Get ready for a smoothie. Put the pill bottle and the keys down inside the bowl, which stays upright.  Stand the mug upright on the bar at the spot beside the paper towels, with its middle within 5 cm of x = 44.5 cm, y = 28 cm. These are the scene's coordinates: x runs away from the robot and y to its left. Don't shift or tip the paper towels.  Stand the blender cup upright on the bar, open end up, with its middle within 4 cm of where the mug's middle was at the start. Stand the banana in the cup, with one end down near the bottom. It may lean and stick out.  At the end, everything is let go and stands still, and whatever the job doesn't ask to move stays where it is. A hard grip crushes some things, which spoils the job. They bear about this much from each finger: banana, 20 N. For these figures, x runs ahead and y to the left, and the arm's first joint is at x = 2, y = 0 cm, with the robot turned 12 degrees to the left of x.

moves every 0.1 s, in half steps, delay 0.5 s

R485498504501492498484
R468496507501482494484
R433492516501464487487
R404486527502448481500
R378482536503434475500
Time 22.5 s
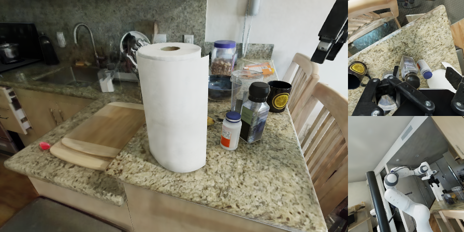C531 R575533352483599499428487432087e675474272

R364482543501426470500
R358494547500422467500
R357504549500422467500
R381556544500434471500
R405600535500448476500
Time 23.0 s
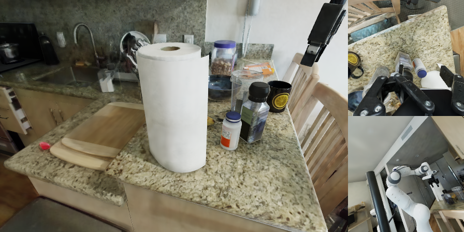C531 R567532352487599499439491421070e669472277

R444626525499468482500
R469628519500480491500
R487598514502488496500
R498572508503492499500
R505536504504494500500
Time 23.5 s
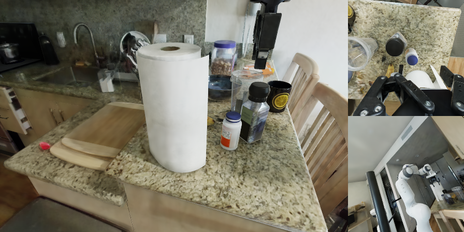C531 R544537358503600499477499403070e645468296

R505512504505496502500
R505500504505496502500
R505496502505496502500
R505496502504496502500
R506496501504496502500
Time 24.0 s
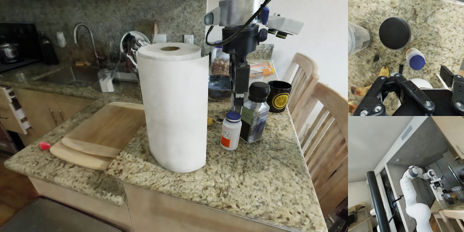C531 R538558360510599497487498401070e634470304

R506496501
R506496501
R504496500
hold
hold
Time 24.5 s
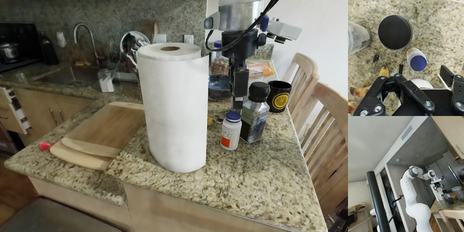C531 R537559361509600498487499401070e634470304

hold
hold
hold
R497522501
R496544500
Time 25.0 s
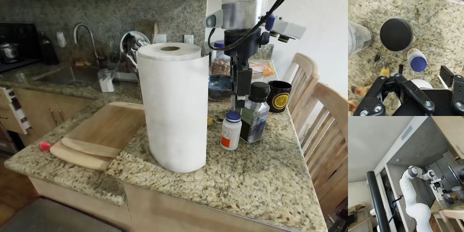C531 R538559361508600499489500401070e635470303

R496574500
R494598499
R493594501
R493580501
R493556501
R493540501
R495522502
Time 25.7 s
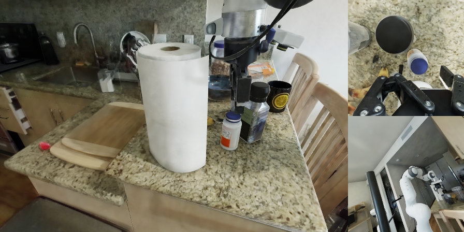C531 R538566360508600499489500401070e635470304

R495512502
R495506502501502498460
R495504502501502498460
R495504502501502498460
R495504502500504500460
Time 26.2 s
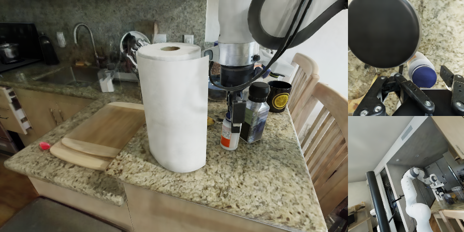C531 R538577360508600499490500401070e632471306

R495502502500504500460
R495502502500504500460
R495502502500502500460
R495502502
R495502502
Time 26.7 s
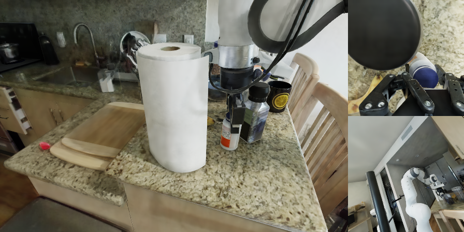C531 R538578360508600499490500400050e631471306

R495502502
R497502501
hold
hold
hold
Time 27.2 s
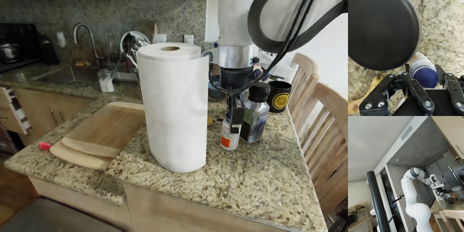C531 R538578360508600499489500401050e631471306

hold
R501482498
R501460498
R493422515500492500490
R488384530499484497490
R476386566499466497490
R466402599497448497490
R461432628497436497490
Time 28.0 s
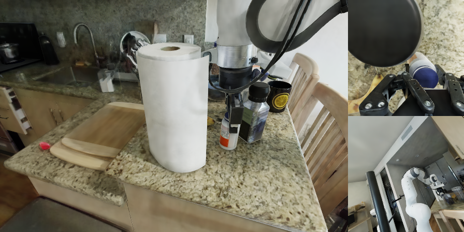C531 R537578361508600499489500401050e631472306

R459456642495432496490
R463466648494428493490
R468464646494426493490
R477458646495424496490
R487452644495424496490
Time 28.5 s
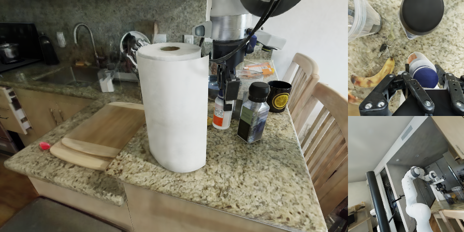C531 R531562372507600503508503400050e628473310

R502448644495422496490
R514446643495422496490
R526448640496422498490
R536448637496422498490
R549448633496424498490
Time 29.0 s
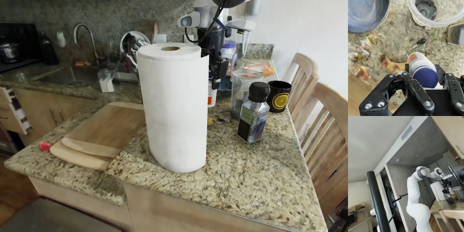C531 R525560396507600506545502411050e618481322

R558448628495424498490
R565456622494426499490
R571464618496426500490
R561496596495438502490
R550524573496450500490
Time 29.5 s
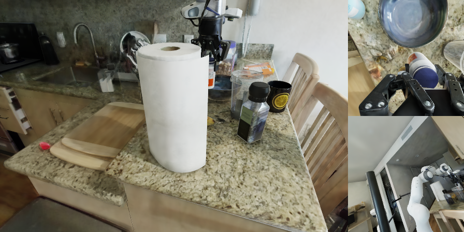C531 R530555426505599509583501444050e613492336

R528534539496466500490
R510534518497476503490
R498510505500484504490
R496490498500488504490
R502476495501490503490
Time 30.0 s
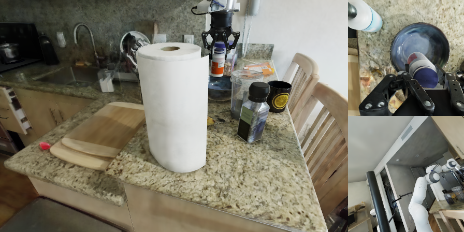C531 R543555447503600509598499478050e613500347

R505472494501492503490
R507472494501492503490
R507472494501492503490
R510474493501494503490
R510480493
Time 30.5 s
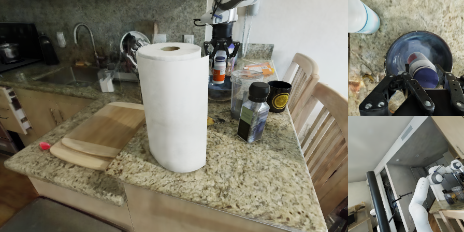C531 R543563450503600508599498485050e614504350

R508488493
R503498493
R500504496
R497508497
R497506501
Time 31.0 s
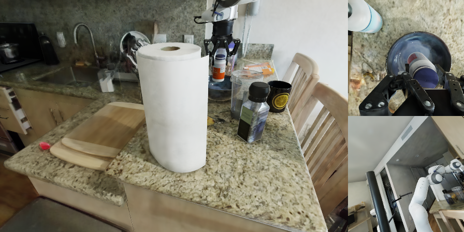C531 R544560450501600509599500488050e614503349

hold
hold
R497498501
R497498501
hold
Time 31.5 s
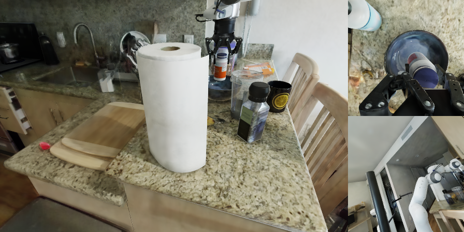C531 R544559449502600509599499489050e616501348

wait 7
R488512508
R475528511
R475556511
R476584509
R481584507
R488574503
R494554499
R497538497
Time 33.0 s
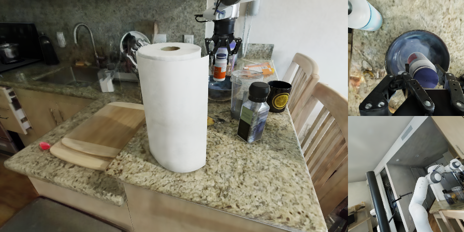C531 R543560449501600509599500489050e615501349

R499524497
R502518496
R502512496501500498518
R502512496501500498518
R502510496501500498518
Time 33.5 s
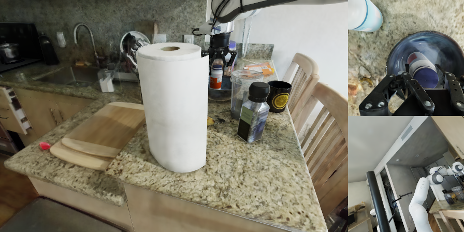C531 R541572451500600508599501489050e614504350

R502510496499500497512
R504510495
R503508497
R502506496
R501502498
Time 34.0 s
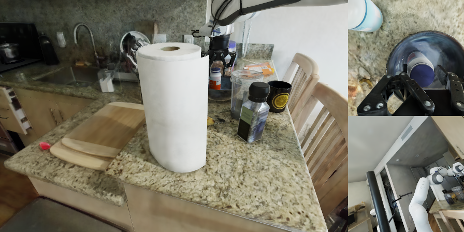C531 R540574451500600509599501489065e614504351

hold
hold
hold
hold
hold
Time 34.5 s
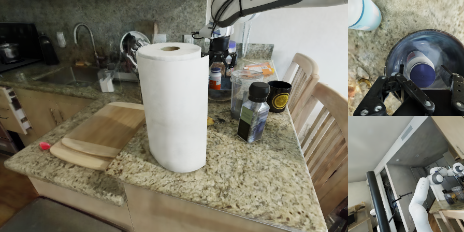C531 R541575450501600508599500489069e614504350

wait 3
R501476503
R502454501
R512408492500504500468
R525370483498506499468
R564382457496512500471
R562418456496512500481
R598452430491518500490
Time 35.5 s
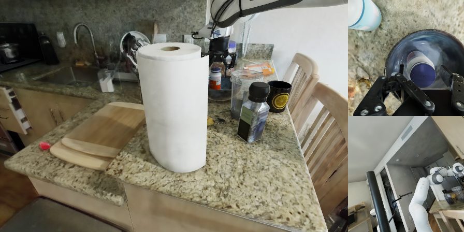C531 R541574451501600509599500489069e614504350

R629490405488524501500
R654510386488530503500
R668518373489532506500
R676526361489534506500
R678536351489534506500
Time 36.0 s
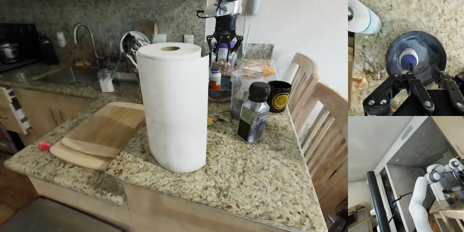C531 R546556449501599511599501484037e618497345

R671540352489534506500
R649532368492530507500
R628522385496526509500
R591514412500520509500
R562508432500516509500
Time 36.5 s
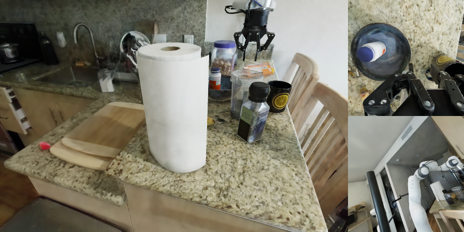C531 R575554433503600504593498464036e634478328

R529504456501510507500
R507502475501506507500
R495502491503502508500
R490502498503500508500
R489500499501500507500
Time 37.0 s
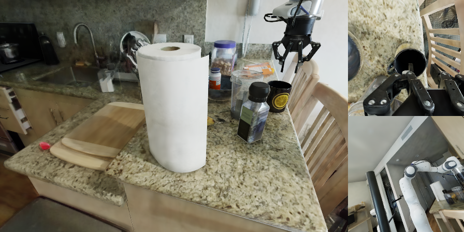C531 R599558416504600499587497451036e645469310

R491500500501500507500
R493498501
R496498500
hold
hold
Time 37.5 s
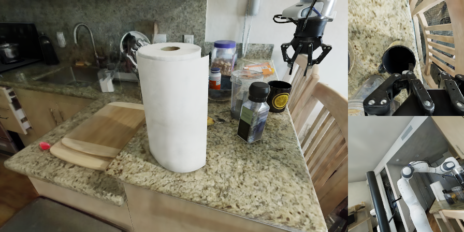C531 R602559412503600499585497448036e647468304

hold
hold
hold
hold
hold
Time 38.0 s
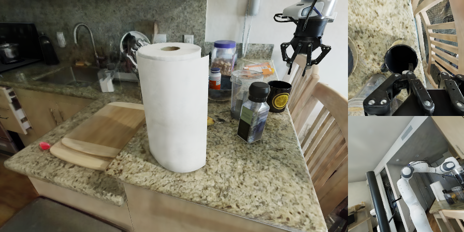C531 R601559412500600500585500447036e648468304

hold
R500520500
R500538500
R499564497
R497584497
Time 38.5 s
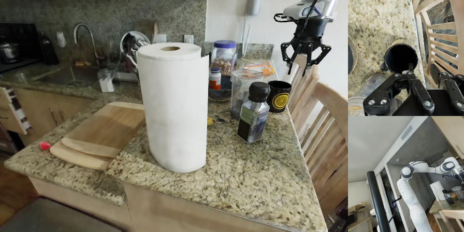C531 R601559411500600500585500448036e648468303

R496580498
R496570500
R497550503
R496538505
R496522505
R496512505
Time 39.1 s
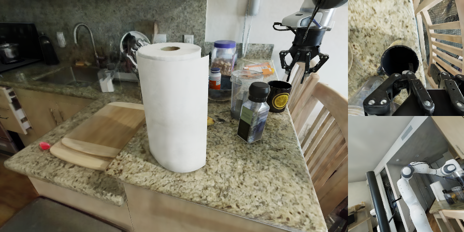C531 R601567411500600501585501448036e647468304

R496506505500500500464
R496504505500500500464
R496504505498500499468
R496504505498500499477
R496504505498500499487
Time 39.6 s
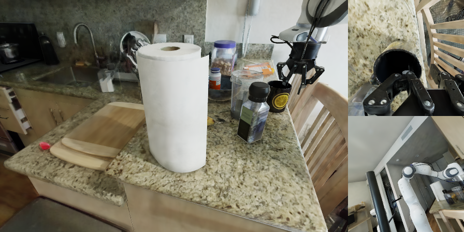C531 R601575410500600500585500448036e646469307

R497502503498500499494
R497502503498500499494
R497502503498500499494
R497502503
R497502503
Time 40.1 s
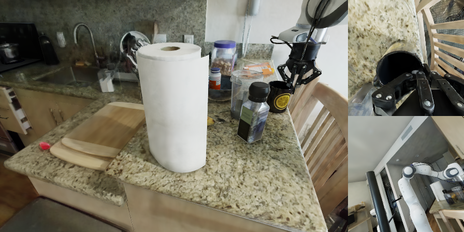C531 R601575410500600500586501448006e646469307

R497502501
hold
hold
R502502496
R502502496
R502502496
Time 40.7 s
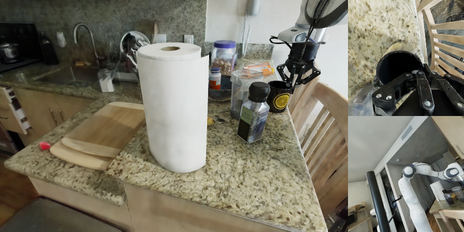C531 R601575411500600500586501448006e646469307

R502502496
R502502496
R502502496
R502502496
R502502496
R502502496
R502502496
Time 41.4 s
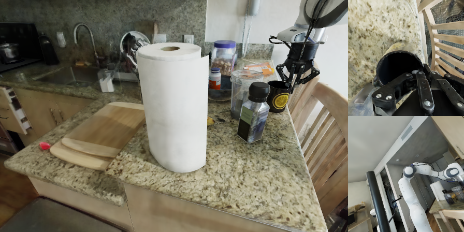C531 R601575411500600500586500448006e646469308

R502502496
R502502496
R502482495
R503460493
R508444453
R513428418504504502494
R515428371508504502494
R518432332511506505494
R513442304511506505495
R507452292513506506494
R492460301515506505494
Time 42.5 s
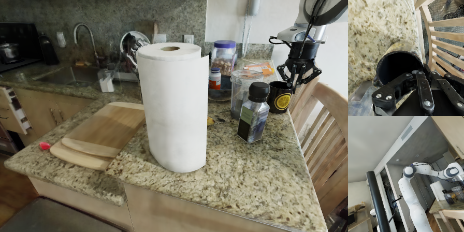C531 R601574408501600496586497449006e647469306

R479466315517506506494
R459472336517506506495
R441474354515508507495
R417478378515508507495
R399480399513510506495
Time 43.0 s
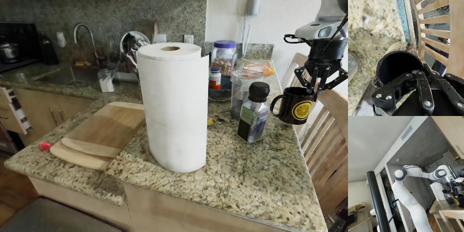C531 R601568379503600493585494447006e656469284

R380482421513514506495
R367484439511518505495
R356484465511526505495
R345484484510534507495
R347486507510542507495
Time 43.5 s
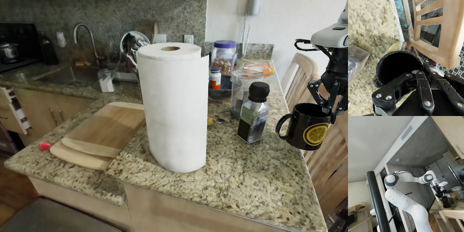C531 R588567346502600495583495445006e666474265

R352488520507548508495
R362488538507554508495
R371486551507558508495
R389490559508554506495
R405492562510550507495
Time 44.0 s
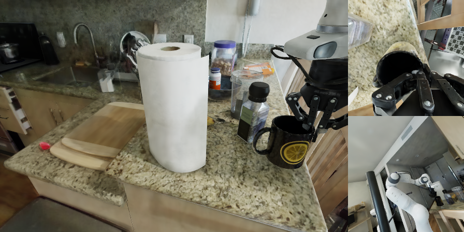C531 R570567334504600497575495435006e662473268

R431506554511534505495
R451516544513520506495
R468514536513510506495
R475506530514506508495
R480498530514504508495
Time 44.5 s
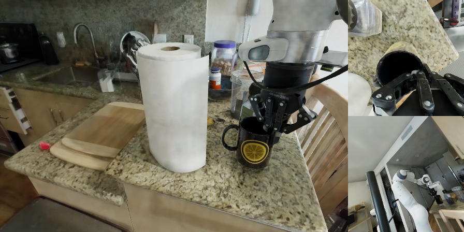C531 R550569335503600495551494414006e649469280

R485502528515502507494
R488506527515502507494
R490512526513500506494
R490510526513500506494
R493510525513500506494
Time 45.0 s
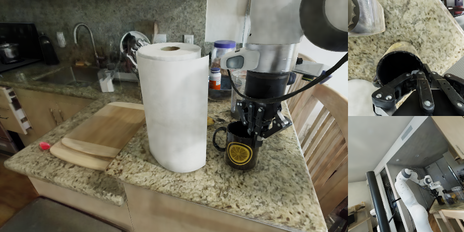C531 R545574337503600494541493409006e642468288

R495510524511500505524
R495510524511502505524
R495508524511502505523
R493502525513502506513
R494496522511500505500
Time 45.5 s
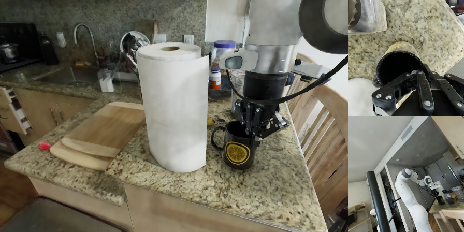C531 R544575338502600495540494409006e642468288

R498494514509500504500
R501492507505500502500
R505492504
R505492502
R504494500
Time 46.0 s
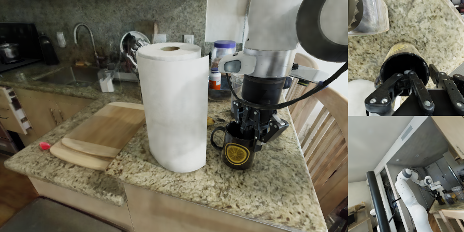C531 R543577340501600497540497408030e642468289

hold
hold
hold
hold
hold
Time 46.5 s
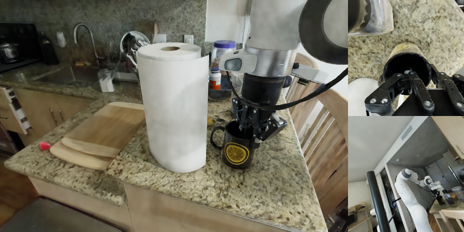C531 R543576341500600500540500408030e642468288

hold
hold
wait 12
R498480499
R498460499
R494418508500500500506
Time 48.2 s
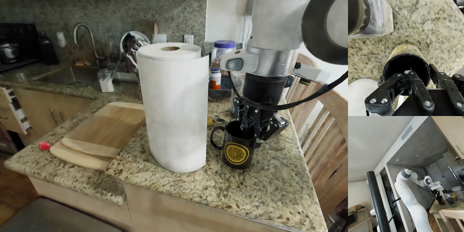C531 R543576341500600500540500408030e642468287

R493384515500500500506
R476378557500498500500
R459392594
R455422636499494497500
R455450666496492494500
R469468684494490493500
R483472690494490493500
R509470687494490495500
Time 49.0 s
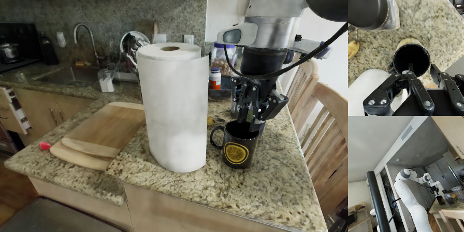C531 R539562344498600501539502408036e642469288

R529464681495490496500
R552460669497490497500
R570458660498490495500
R573464633498490495500
R572468612498492495500
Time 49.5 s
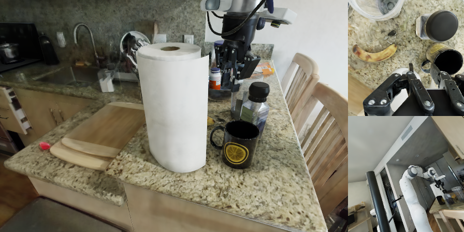C531 R534552372498600502542502409036e635470305

R557476581500492496500
R546482558500494496500
R531488534500494496500
R520492518501494494500
R515494511501494494500
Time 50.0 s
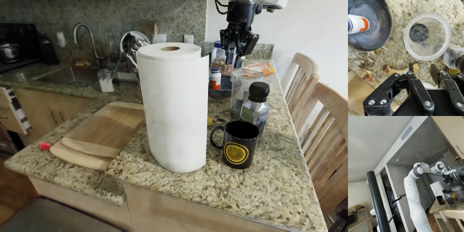C531 R546546404498600500545501411036e633474319

R514496508501496494500
R512496508500496496500
R512496508500496496500
R509496509
R506498507
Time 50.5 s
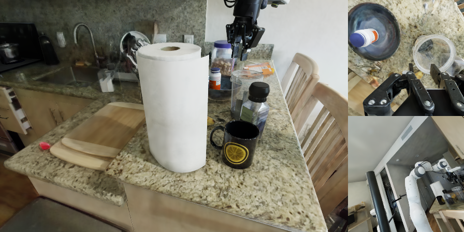C531 R550544410498600500546501411036e633475322

R505498504
hold
hold
hold
hold
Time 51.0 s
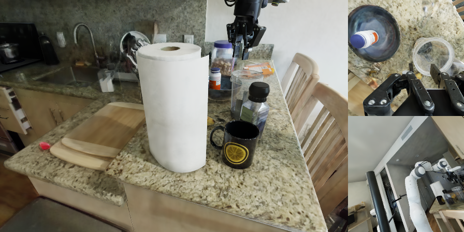C531 R551543411499600500548500412036e633475323

hold
R498518504
R498534508
R498560510
R498580510
R497578507
R496568505
R497550503
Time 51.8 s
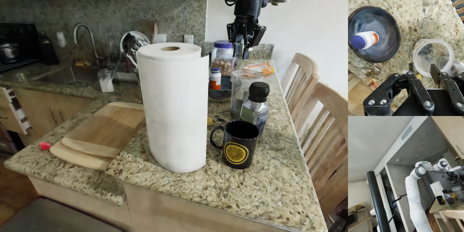C531 R551544411500600500548500412036e633476324

R497538501505500502500
R499524502507500503500
R499516502507500503500
R499512502507500503464
R499508502505500502464
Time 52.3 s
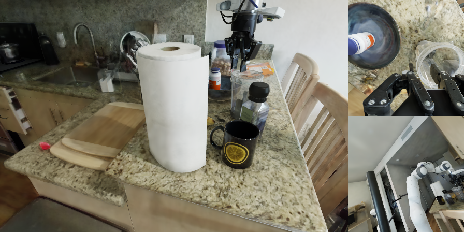C531 R551555412501600497548497412036e632477326

R500508500505500502468
R501506498505500502477
R503502497504500500487
R504500495503500499492
R503500497501502498492
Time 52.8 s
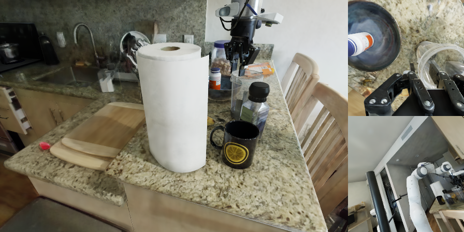C531 R551558412501600497548497412028e632477327

R503500499500502500492
hold
hold
hold
hold
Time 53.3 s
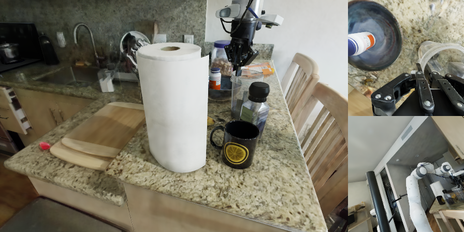C531 R551559413500600500548500412009e632477326

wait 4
R498480499
R500462500
R535446514
R569430527
R615438542
R644452551
R647468550495496502492
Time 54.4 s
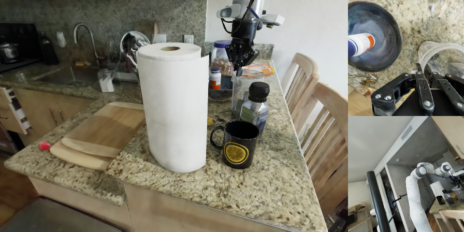C531 R552559413500600500548500412009e633476325

R640482540493494501492
R605500521493494501492
R572512506495494502492
R536522494495494502492
R511528490497494503492
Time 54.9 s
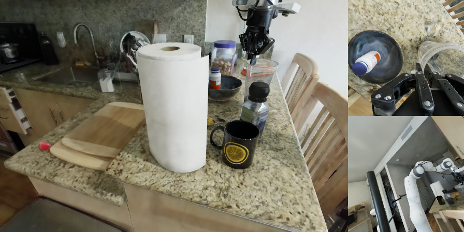C531 R567551421501600503546502411009e636474323

R498524490498494504492
R494518493500494504492
R493514497500494504492
R492510498500494504492
R492510498500494504492
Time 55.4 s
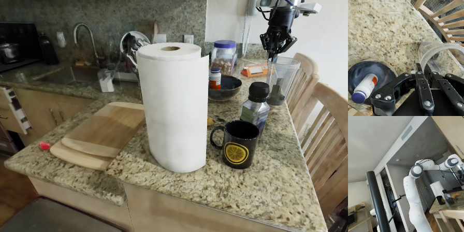C531 R586553427502600500545499411009e640473322

R492508498500494504492
R491504500502494505492
R491502500500494504492
R491502500500494504522
R491502500500496504522
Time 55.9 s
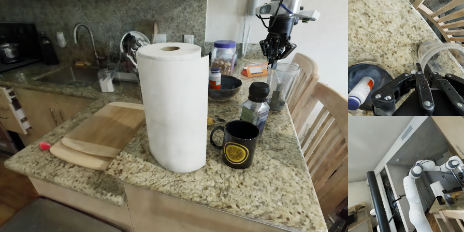C531 R586558426502600499546498411009e640473322

R491502500500496504520
R492500498500496504511
R494498499500496504500
R496498498
hold
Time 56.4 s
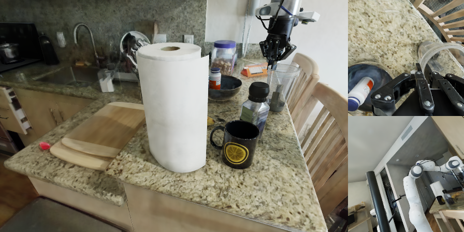C531 R586559426502600500546499411015e640473322

hold
hold
hold
hold
hold
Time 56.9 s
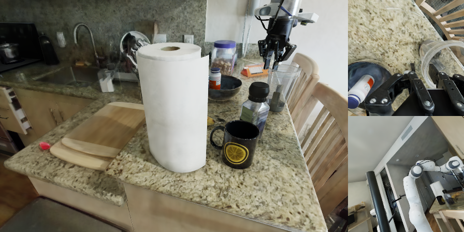C531 R585559426500600500547500412031e640473322

hold
hold
hold
hold
R499478502
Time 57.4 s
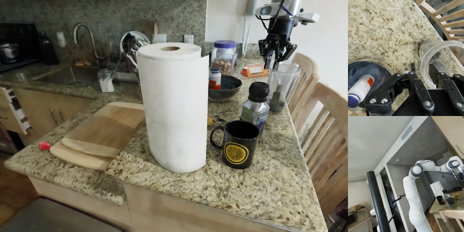C531 R585559426500600500548500412031e641473321

R499456502
R480422495499506502500
R460394491498514504500
R420430477495528506500
R385478467493542510500
R362532461492552512472
R350564462492556514472
R349580470493558515476
R350584473495558515485
R352582472495558515495
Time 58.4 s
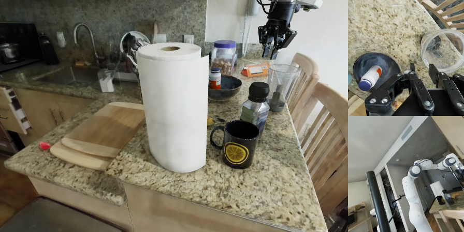C531 R579547425495600503542504409031e640472319

R350580471497558516500
R353578470497558516500
R353576470495558515500
R369570473496552514498
R384564480497546512498
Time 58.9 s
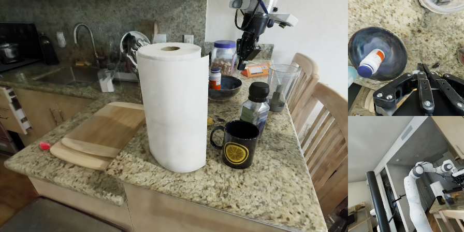C531 R552557417486599503511504401002e635474322

R414550491499536506498
R436540499499528502498
R464526508500518500498
R478514514501512498498
R488508517502508496498
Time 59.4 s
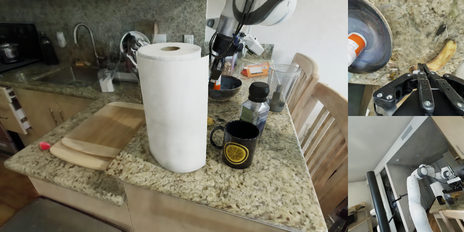C531 R524570409475596507475500403002e628478326

R491506516502506496498
R489506515502504495498
R488508512502504495498
R489508510
R491508505
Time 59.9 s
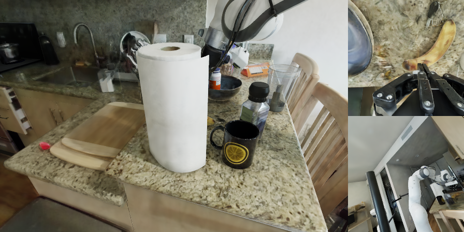C531 R518574407472596509465498406002e624481328

R497506503
hold
R504498500
R506496496
R506496496
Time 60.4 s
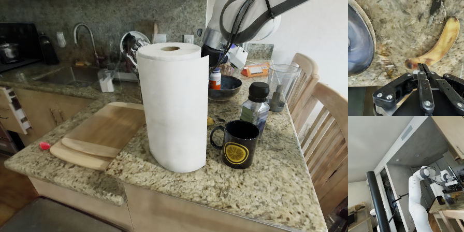C531 R516575409473596511464500407002e623481329

R504498495
R504498495
R503498497
R503498497
R503498497
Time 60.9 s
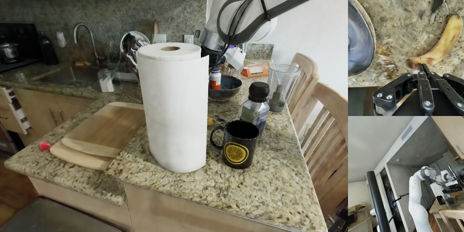C531 R516575410474596510463500407002e622482330

R503498497
R505512498500504500498
R508528497500508500498
R508552497500508500498
R505576498500506500498
R499578502
R493574506503504503498
R492560507504502506498
R492546507504502506498
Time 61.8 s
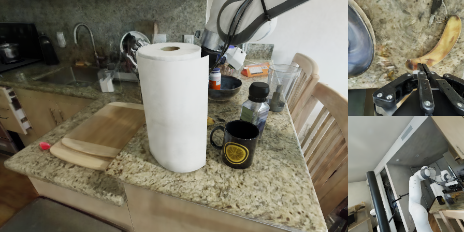C531 R517577409476597510461500408002e621483330

R482530511506500505498
R470518517505498504498
R454512523505486504498
R440508530504476506498
R432510537502466505498
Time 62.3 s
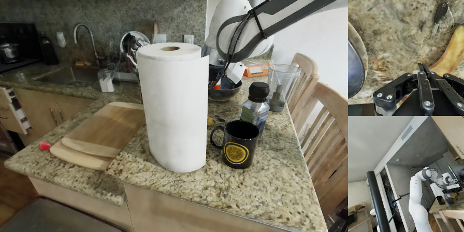C531 R518588408477597509460499408002e620485332

R430512538500462504498
R426512537500460504498
R425512538498458504498
R425510538498458504498
R426510541498458504498
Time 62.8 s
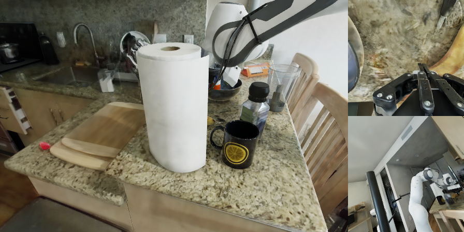C531 R514589410476597509466500406002e618488335

R434510538498464504498
R439510536499468506498
R454510528499478506498
R465510519499486506498
R476508513500490504498
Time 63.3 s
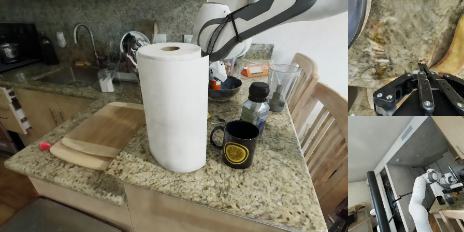C531 R504590414475597503488500401002e612496341

R481506509500492504498
R484506506499494502498
R485506504499494502498
R489506506
R491506505
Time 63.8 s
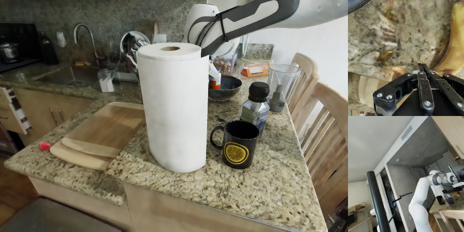C531 R498590418474597500501500400002e608505346

R497504503
hold
hold
R501496498
hold
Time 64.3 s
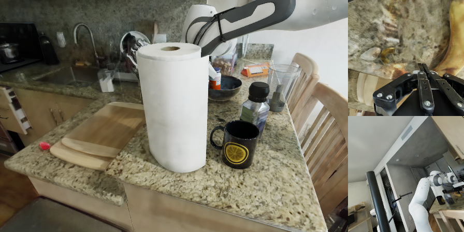C531 R496591419473596499504500400002e607507347

hold
hold
hold
hold
hold
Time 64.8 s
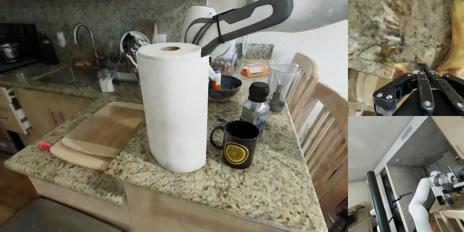C531 R495591419473596498505500400002e607507348

hold
R512484499
R521466498
R540432494501500503498
R559404492500498504498
R582410465496486518540
R597430437493476530540
R600460425490472535540
R598486426495474535540
R581502438498482528532
R565508450502488521524
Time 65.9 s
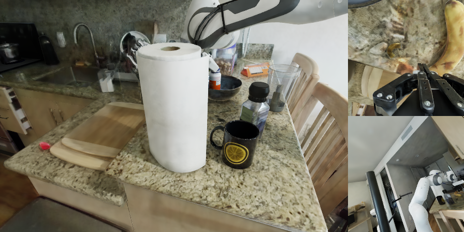C531 R497582420471596500505501400004e610503346

R544508465505494513515
R527506479505498509506
R517504488504502506500
R511502494505504504500
R510500498505506504500
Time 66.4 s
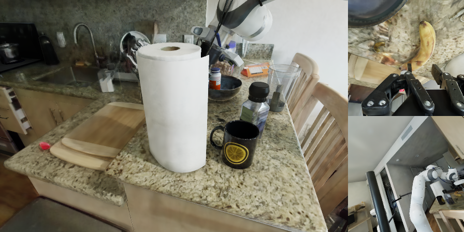C531 R510573411454588486523497403046e626489342

R511500501505506504500
R511500501503504503500
R509500500
R505500498
hold
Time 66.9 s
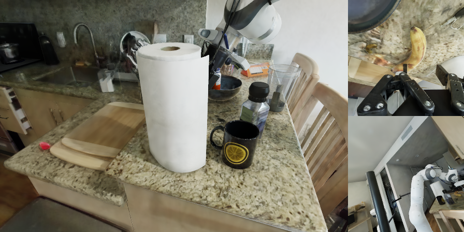C531 R513574407452586485526498403057e630486340

hold
hold
R497500503
R497500503
R497500503
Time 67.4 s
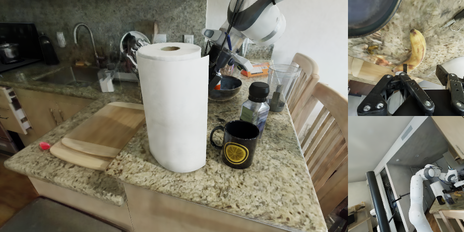C531 R515574407450586487524500403057e631484338

R497500503
R497500503
R497500503
R497520503
R497540503
R496568505
R496592505500498500500
R497590503
R497578503
R497558503
R497544503
R497528501
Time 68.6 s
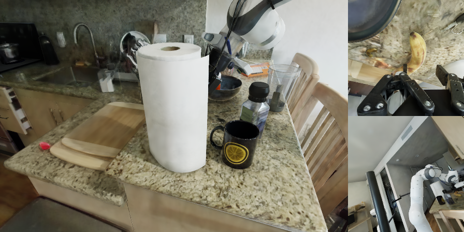C531 R515580407450586487524500403057e630485340

R497518501
R499512502
R499510502
R501510503
R501510503
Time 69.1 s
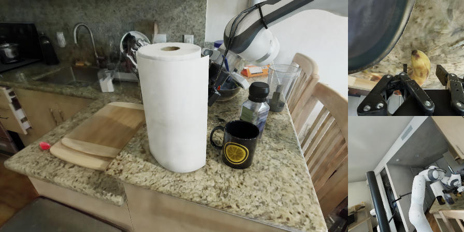C531 R514590407449585486525499403057e629489344

R499510502
R500508500
R500504500
hold
R502502501500500500476
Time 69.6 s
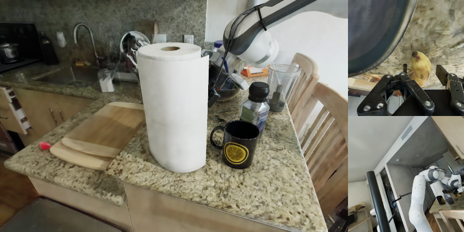C531 R514591408449585486525499403057e629489345

R502500501500500500476
R502500501500500500480
R500500500500500500490
hold
hold
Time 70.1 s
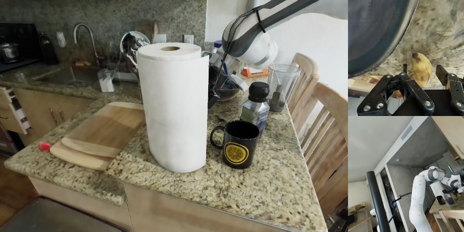C531 R514592407450586487525500403055e628490344

hold
hold
hold
hold
hold
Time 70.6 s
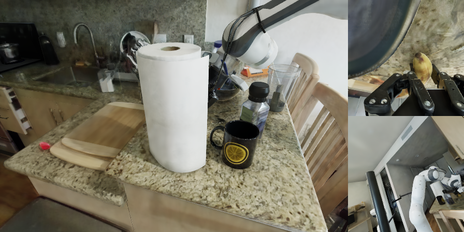C531 R514592408450586487525500403033e628490344

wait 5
R500488500496500489500
R503478499497500479500
R503454499491500456500
R503432499487502437500
R497412501486502425500
R492424507490504440500
R485436513491504448500
R492456514491504452500
R515434505490500454500
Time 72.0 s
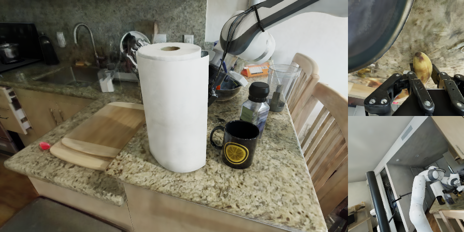C531 R516590407461591486526496404034e626490344

R534406493492498455500
R567388474495492458500
R594378457499486460500
R617378450499482458500
R633378449499478458500
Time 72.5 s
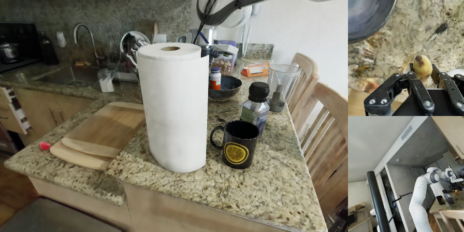C531 R517577406497598481522482404034e613498344

R645374457498476455500
R649374463498474455500
R655376474497472453500
R655378483497472453500
R653378497496472452500
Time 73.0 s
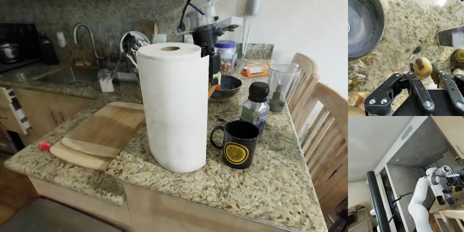C531 R534559401527594481522474406034e607501342

R651378507495472454500
R644380522495474454500
R642380532494474455500
R637386543494476455500
R632390552492476455500
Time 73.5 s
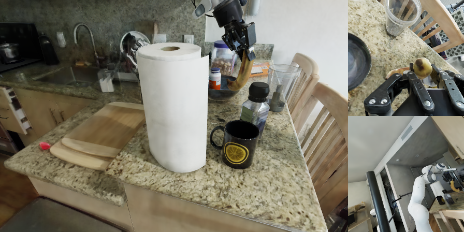C531 R557540400552585487527469409034e609495337

R615434546492480459500
R598476536492484465500
R565514517491488476500
R541532506493490486500
R527522495495492491500
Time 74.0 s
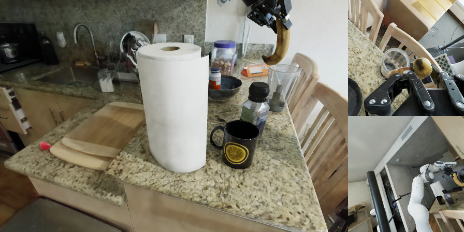C531 R585518411576565499532462413034e612491334

R518504489497494497500
R516490485
R513484486
R513484486
R512488488
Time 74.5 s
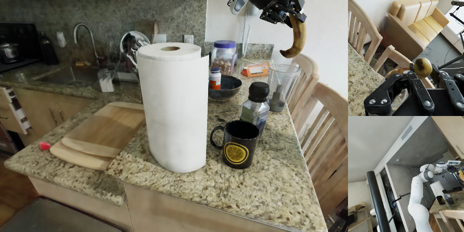C531 R595520418584554502531455416034e615489334

R509492491
R505496494
R502500495
R497504497
R496504498
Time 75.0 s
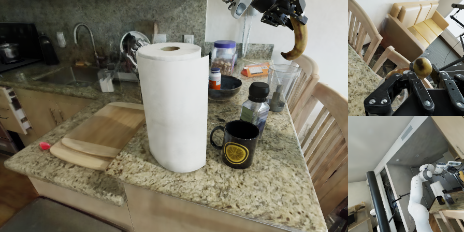C531 R596520417585553503532454417034e616487332

R496504500
R496502500
hold
hold
hold
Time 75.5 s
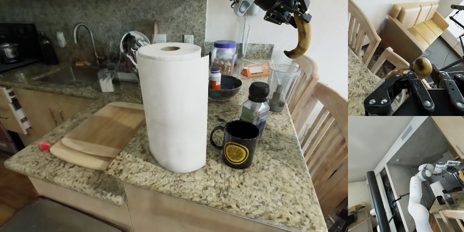C531 R598519416585553504532454417034e618485331

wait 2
R496502505492494507500
R495504506485486513500
R494504508476478524500
R498502510471472531500
R503502508467468533500
R506504505466468535500
R509528500476476524500
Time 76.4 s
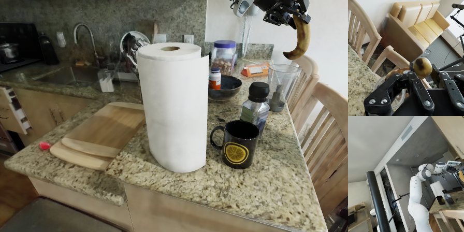C531 R597520416584554504534453419034e618485331

R509552495484484515500
R508572493491490505500
R504584491496494500500
R507588490
R508586488
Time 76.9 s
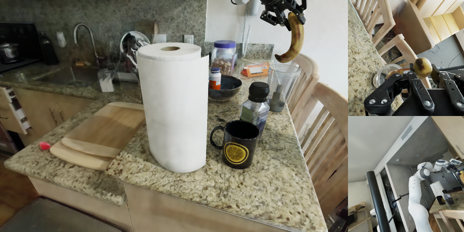C531 R595521419570572505558449436034e622482329

R508582488
R508578486
R508566488
R508554488
R507546490
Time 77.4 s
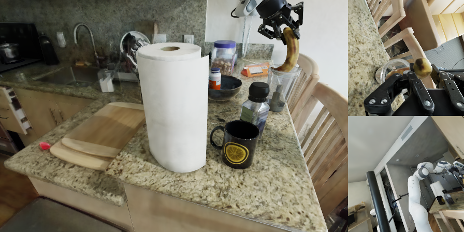C531 R595536420568573505561447441034e625480328

R507540490
R505538489
R504536491
R504526491
R503514493
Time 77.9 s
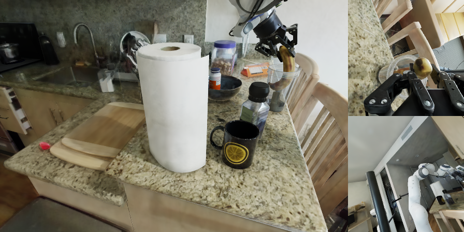C531 R595547419568573505561447442034e625480328

R503506493501502503507
R503502493501502503507
R503502493501502503505
R503502493
R503504493
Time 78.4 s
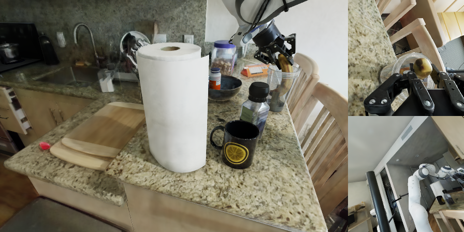C531 R596553419568573506561447442034e626480329

R502502495
R502502496
hold
hold
hold
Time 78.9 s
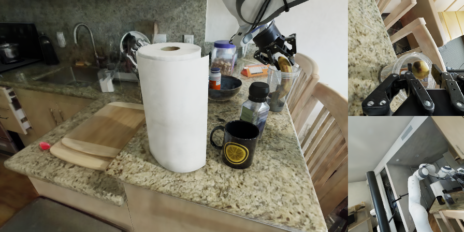C531 R596554419568573505562447441041e626480328

R494494499501500498508
R489488499500500500508
R485480500500500500505
R480474500
R479470502
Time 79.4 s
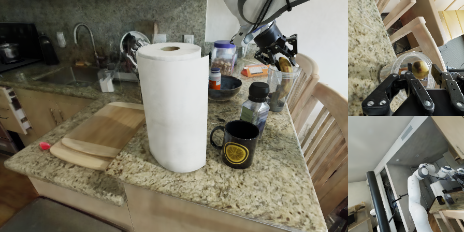C531 R596554418568574505562448441041e627479328

R479470502
R485476500
R490480498498502495500
R493486497496502494500
R495488496496502494500
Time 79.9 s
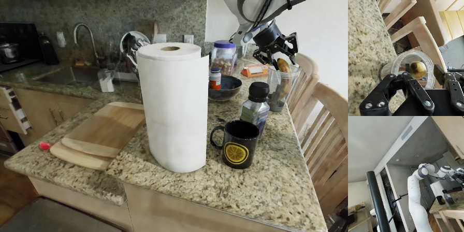C531 R594553418567574507562449441049e627479328

R495488496496504494500
R496488498496504494500
R496490500497502497500
R494496504
R498500505
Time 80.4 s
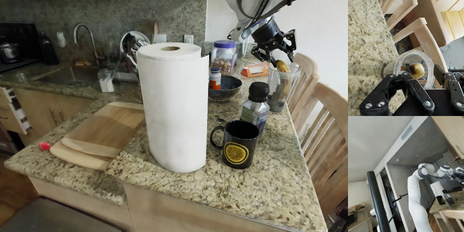C531 R593551418566575508563450441049e627479327

R500502504
R502500505
hold
hold
hold
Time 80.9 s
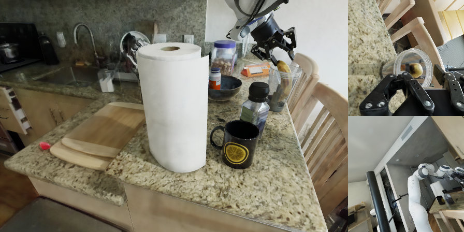C531 R592549417567574506562449440049e626480328

hold
hold
R493480497
R484464497
R458464485507516503506
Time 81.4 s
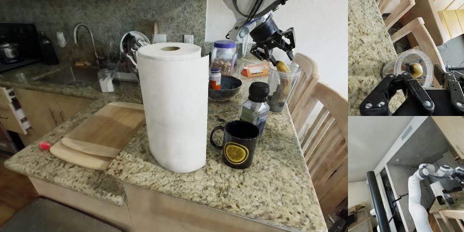C531 R592550418567574506561449440049e625481329

R435476479514532508506
R415512470520552514500
R404544465524566520500
R401566466528576521500
R401572466528580521500
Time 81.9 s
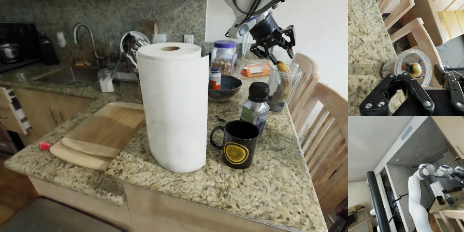C531 R591547417567574506561448440050e624481329

R404570465530582520500
R402566464530582520500
R401564466532582521500
R398566469533580524500
R400566469535580525500
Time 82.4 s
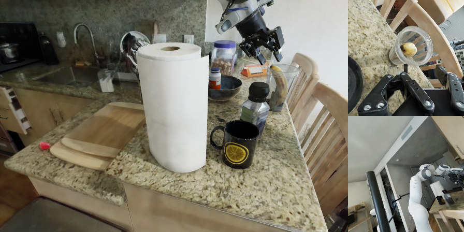C531 R577549410560580495544462419055e619485332

R403568467534582522500
R410570461534582522500
R418568458532580521500
R432558460529572518500
R447548462526564516500
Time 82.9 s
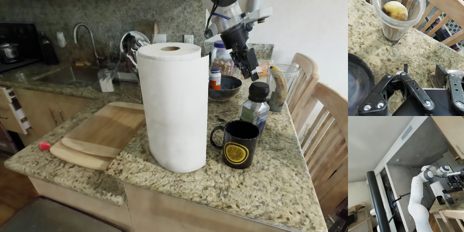C531 R559560402544588484503480402055e615489334

R466534469520552514500
R479526475517540512500
R495516482512528508500
R503508488508520506500
R508504493506514505500
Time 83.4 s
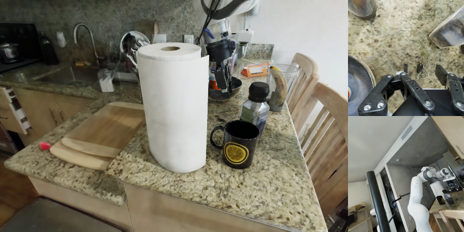C531 R541572396526595484462495408055e614488332

R507504494505512504500
R507504494505510504500
R505506494505510504500
R508506493503508503500
R509506491
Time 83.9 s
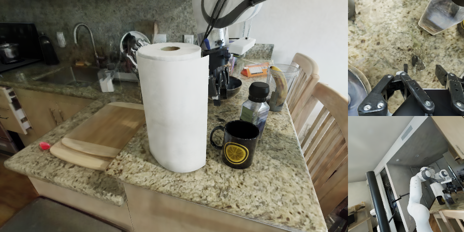C531 R536575393520597487447499415055e615486329

R508506493
R503504497
hold
hold
hold
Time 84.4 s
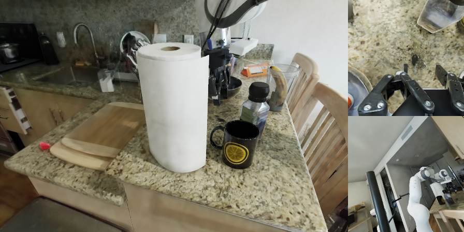C531 R536575393517598488444500417055e616484328

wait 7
R497520501
R497540501
R497568501
R501590498
R503586497
R506574496
R506552496
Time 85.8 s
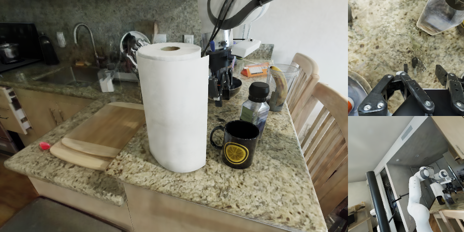C531 R537577392517598488443500418055e617484328

R508538497
R507522499
R507512499
R507506499503500499460
R507504499503500499460
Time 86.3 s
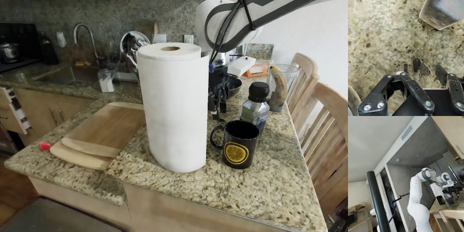C531 R536590392516598487443499418055e615486330

R510504498501500498460
R510504498501500498460
R510506498502500496468
R510508498502500496477
R509510495502500496486
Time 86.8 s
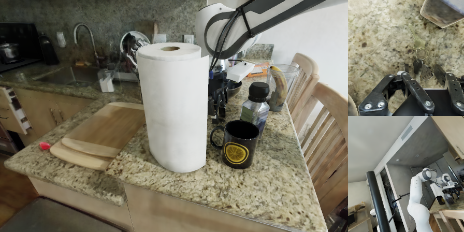C531 R536593392516598487443499418047e614487331

R509510495502500496487
R508510497502500496487
R508510497501500498487
R506510496
R505510498
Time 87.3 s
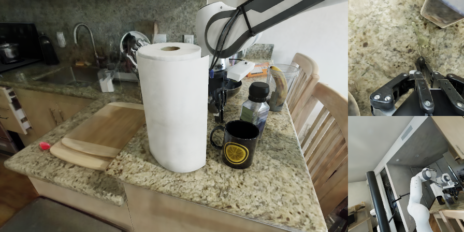C531 R536592393516598488443499418013e614487330

R505510498
R505510498
R505510498
R505510498
R505510498
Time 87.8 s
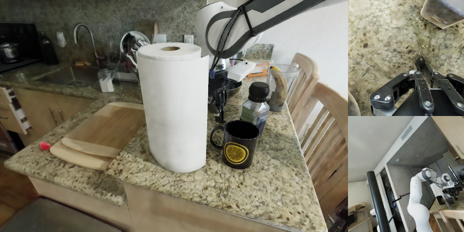C531 R536592393516598488443499418013e615486330

R505510498
R505510498
R505510498
R505510498
R505510498
R505510498
R505510498
R505510498
R505510498
R505510498
R505486498
R505464498
R507416503499494497490
R508368506499488497490
R513354528499462497493
R519358550499436497500
R524396568499414497500
R500500500500500500500
R500500500500500500500
R493508486500510500500
R489498491
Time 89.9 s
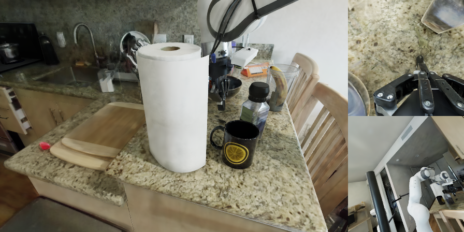C531 R538577395517598492454501411000e617484328

R486488496
R486484498
R486484498
R486484498
R487484499
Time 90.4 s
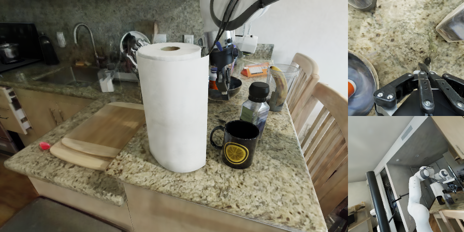C531 R541575398520598494464502407000e618483327

R489484499
R493488501
R496494500
hold
hold
hold
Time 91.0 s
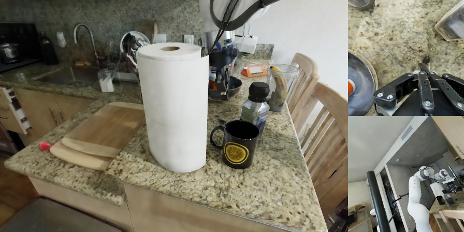C531 R539575398519598495464502407000e618483327

hold
hold
hold
R503502499498488499540
R500502500497478501540
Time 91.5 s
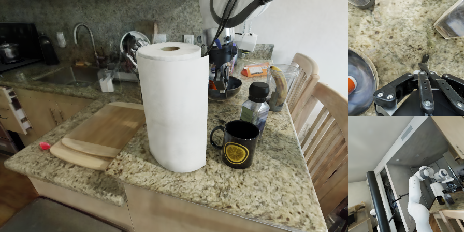C531 R539573398518598495464502407000e618483327

R500502500497450503540
R500502500497430503540
R499502502498410505535
R502502505499396506526
R503502508500388509517
R508502506502386510508
R511500505502384510500
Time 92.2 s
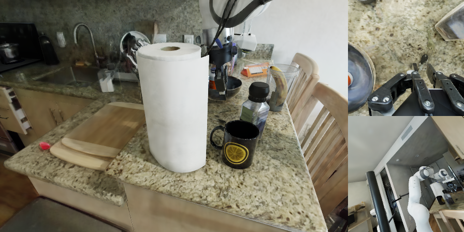C531 R538573397517598495475500403026e618483327

R514498504502384510500
R514498502502384510500
R513498500502384510500
R513502495501384507500
R514504489499384506500
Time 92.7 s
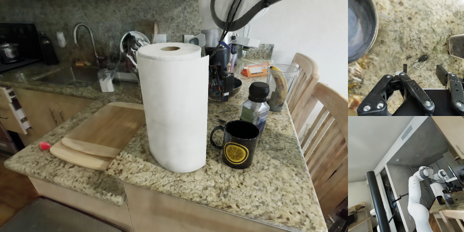C531 R535574397514599501535496406057e620482326

R513508482498384505500
R513510477496386505500
R512510475496388505500
R512510473496390505500
R512508475496400505500
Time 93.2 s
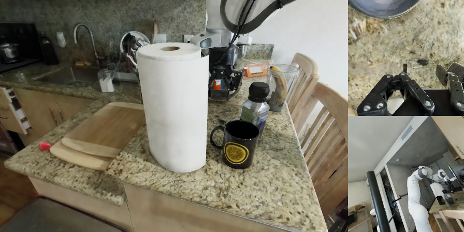C531 R535574397506600505587497451057e624479324

R512508479498412505500
R512506483498432505500
R510504487499446506500
R510502492502466505500
R509500495502478505500
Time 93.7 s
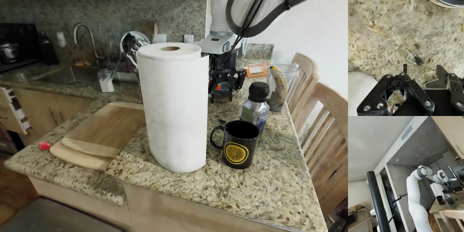C531 R535576394503600502599497517057e626478323

R508500497502488505500
R508500497502490505500
R508500497503492503500
R508500497503492503500
R508500497503494503500
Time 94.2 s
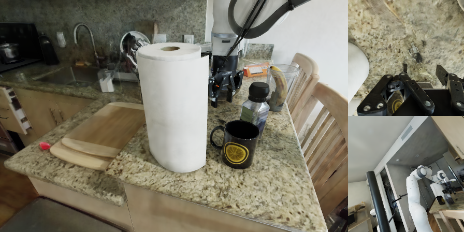C531 R536577391502600500587498549057e627477322

R506498496
R503498497
hold
hold
hold
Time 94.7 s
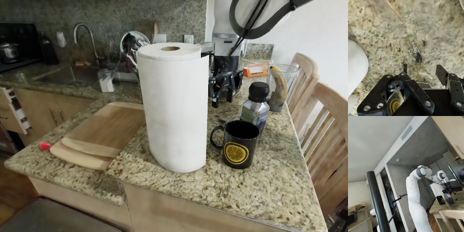C531 R536577391501600500585499553057e628477322

hold
hold
hold
hold
hold
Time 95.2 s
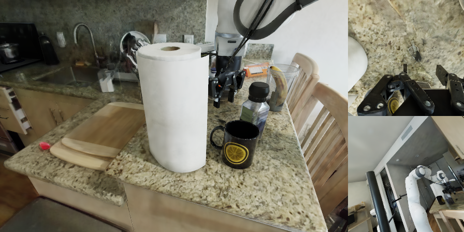C531 R537576391500600501584499554057e629476321

hold
R499522502
R499540502
R500570500
R502590501
R504586502
R505572504
R506552507
R505536509505502498500e502510525
R505522509506502496500e505506518
R505512509506504496500
R504506506505504498460
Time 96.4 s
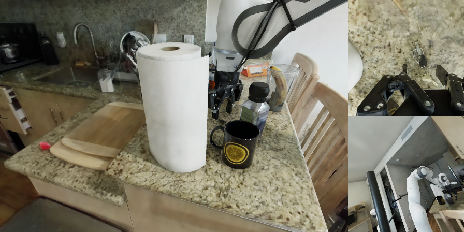C531 R537588389499600499584502554057e627477324

R500504504505504498460
R501504503503502497460
R501504503503502497460
R501504503503502497466
R502504501501502498476
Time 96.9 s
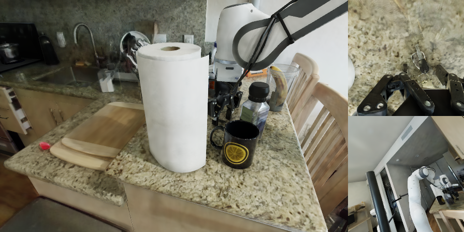C531 R537593390499600499584501555055e627479327

R504506502501502498481
R504506502501500498481
R502506501500500500481
R502506501
R502506501
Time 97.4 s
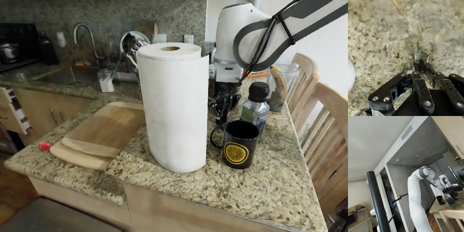C531 R537593390499600501584500554020e627479327

R502506501
R502506501
R502506501
R502506501
R503506499
R503506499
R503506499
R503506499
R503506499
R503506499
R503506499
R503506499
R503506499
R503506499
R503506499
R503484499
R503462499
R504416502498504499490
R501370503498508499490
R504350515497534501490
R504348524498558505490
R510386535497578507490
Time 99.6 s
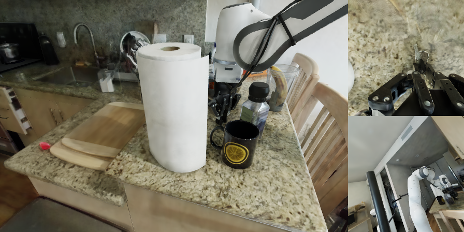C531 R537593391500600502585499553019e627479327

R512424545494590508490
R512452550491598509490
R510464551491602509490
R504468553491602511490
R499466555492602512490
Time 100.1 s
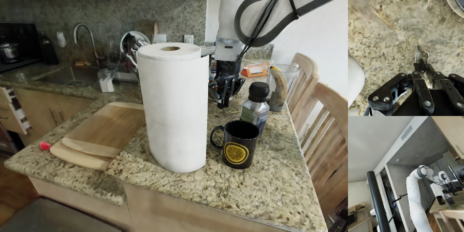C531 R538578396498600503593500537019e629477324

R496466557494602513490
R492464560496602514490
R490464561495602515490
R487464562497602516490
R484466563497602516490
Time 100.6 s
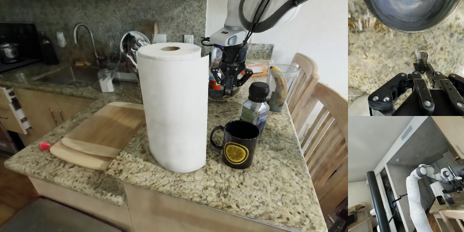C531 R544574408495600504595506469019e631477326

R483466565498602514490
R483466565498602514490
R483464565498602514490
R483464565500600515490
R485464566500600513490
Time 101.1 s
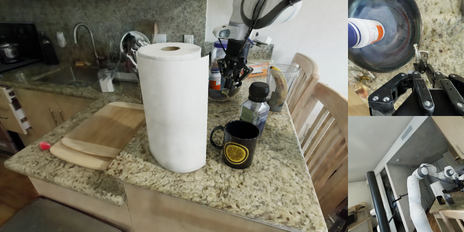C531 R548573419493600506561509421019e631479329

R484464559500588513490
R482464553499578511490
R481466542500560509490
R479466532499544506490
R479468517500526504490
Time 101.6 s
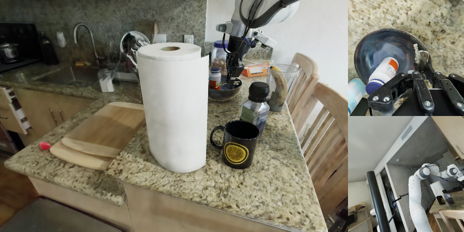C531 R550572431492599511499511401019e629481333

R479466508501514503490
R480466500499506502490
R481466498
R481466498
R482466496
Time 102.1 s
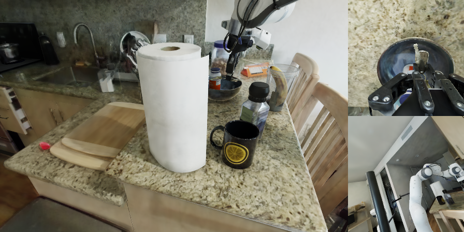C531 R551572440493599514457509410019e627484336

R485472495
R490480493
R496490494
hold
R503504499
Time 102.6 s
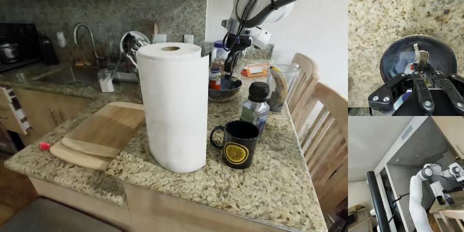C531 R550571441493599515453510412019e626485337

R503504499
R502504501
hold
hold
hold
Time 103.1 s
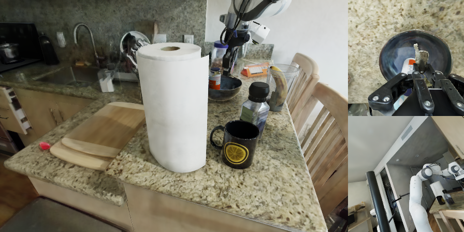C531 R549567440492599514453509412019e625485336

hold
R500520500
R500540500
R500564500
R500580500
R499572502
R501558503
R501540503505500502490
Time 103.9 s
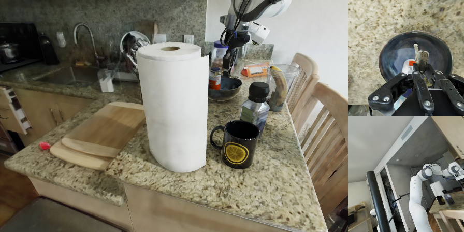C531 R549569440493599513453508412019e625485337

R501528503505500502490
R501516503505498502490
R502508501505498502490
R502504501505498502514
R502504501505498502513
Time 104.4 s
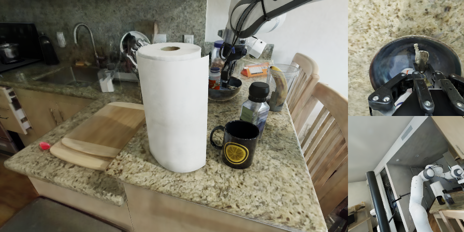C531 R549580440493599511453507412019e623488339

R502504501505498502513
R502504501506498501505
R504504500
R505500498
R508496497
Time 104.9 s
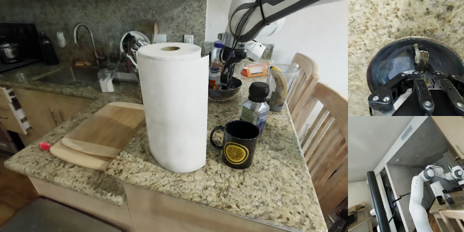C531 R549583440493599511453507412027e623488340

R508494497
R505494498
R503496499
hold
hold
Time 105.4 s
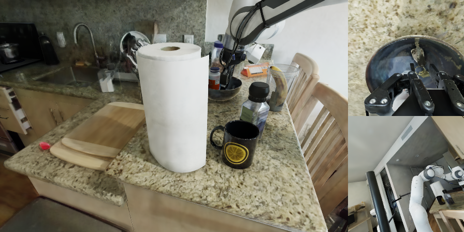C531 R548584441492599513453508412032e623488340

hold
hold
hold
R499482502
R499462502
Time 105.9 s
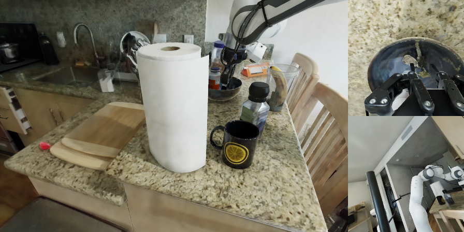C531 R549583440493599514454509412032e624487339

R499434502
R500412500
R506398492496502498540
R510392483493502497540
R516394470489500495540
R522396462486500496540
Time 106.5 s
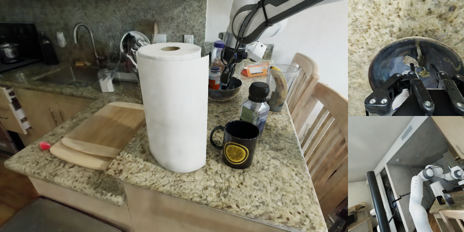C531 R549581440492599515454510412032e624486338

R518416460486500496534
R514434465486500498525
R505462474487500499516
R499482482488500501507
R494494489490500502500
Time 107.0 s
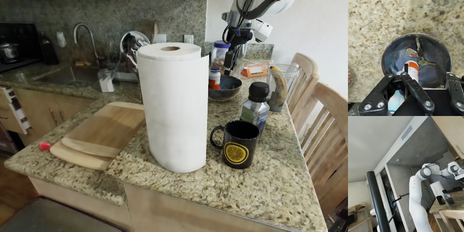C531 R551564439494599515453511412058e626483334

R493498490490498502500
R493496492490498502500
R493496492492498503500
R493496497495500502500
R495498502
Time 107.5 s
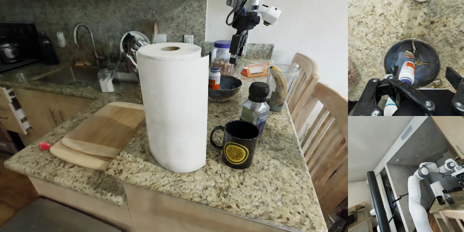C531 R554554435496599513453509412087e628480330

R496502505
R498502505
R498502504
hold
hold
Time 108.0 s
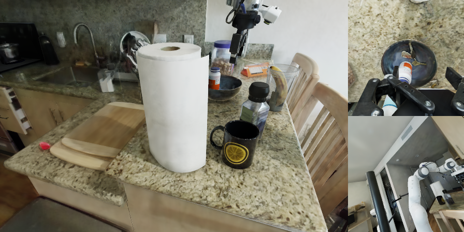C531 R554553433496599510454506412087e628480331

hold
hold
hold
hold
hold
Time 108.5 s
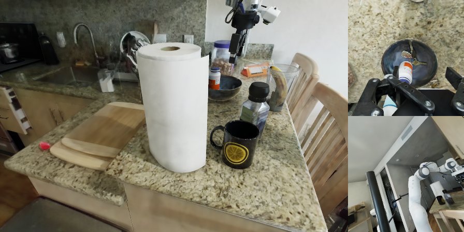C531 R553554434495599509453506412087e628481332

hold
hold
hold
hold
hold
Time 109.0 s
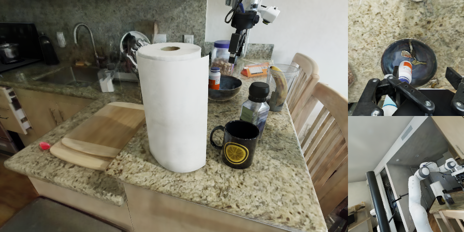C531 R553554434495599509454506412087e628481332

hold
hold
hold
hold
hold
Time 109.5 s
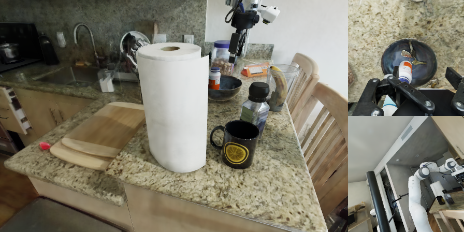C531 R553553434495599509454506412087e628481332

done
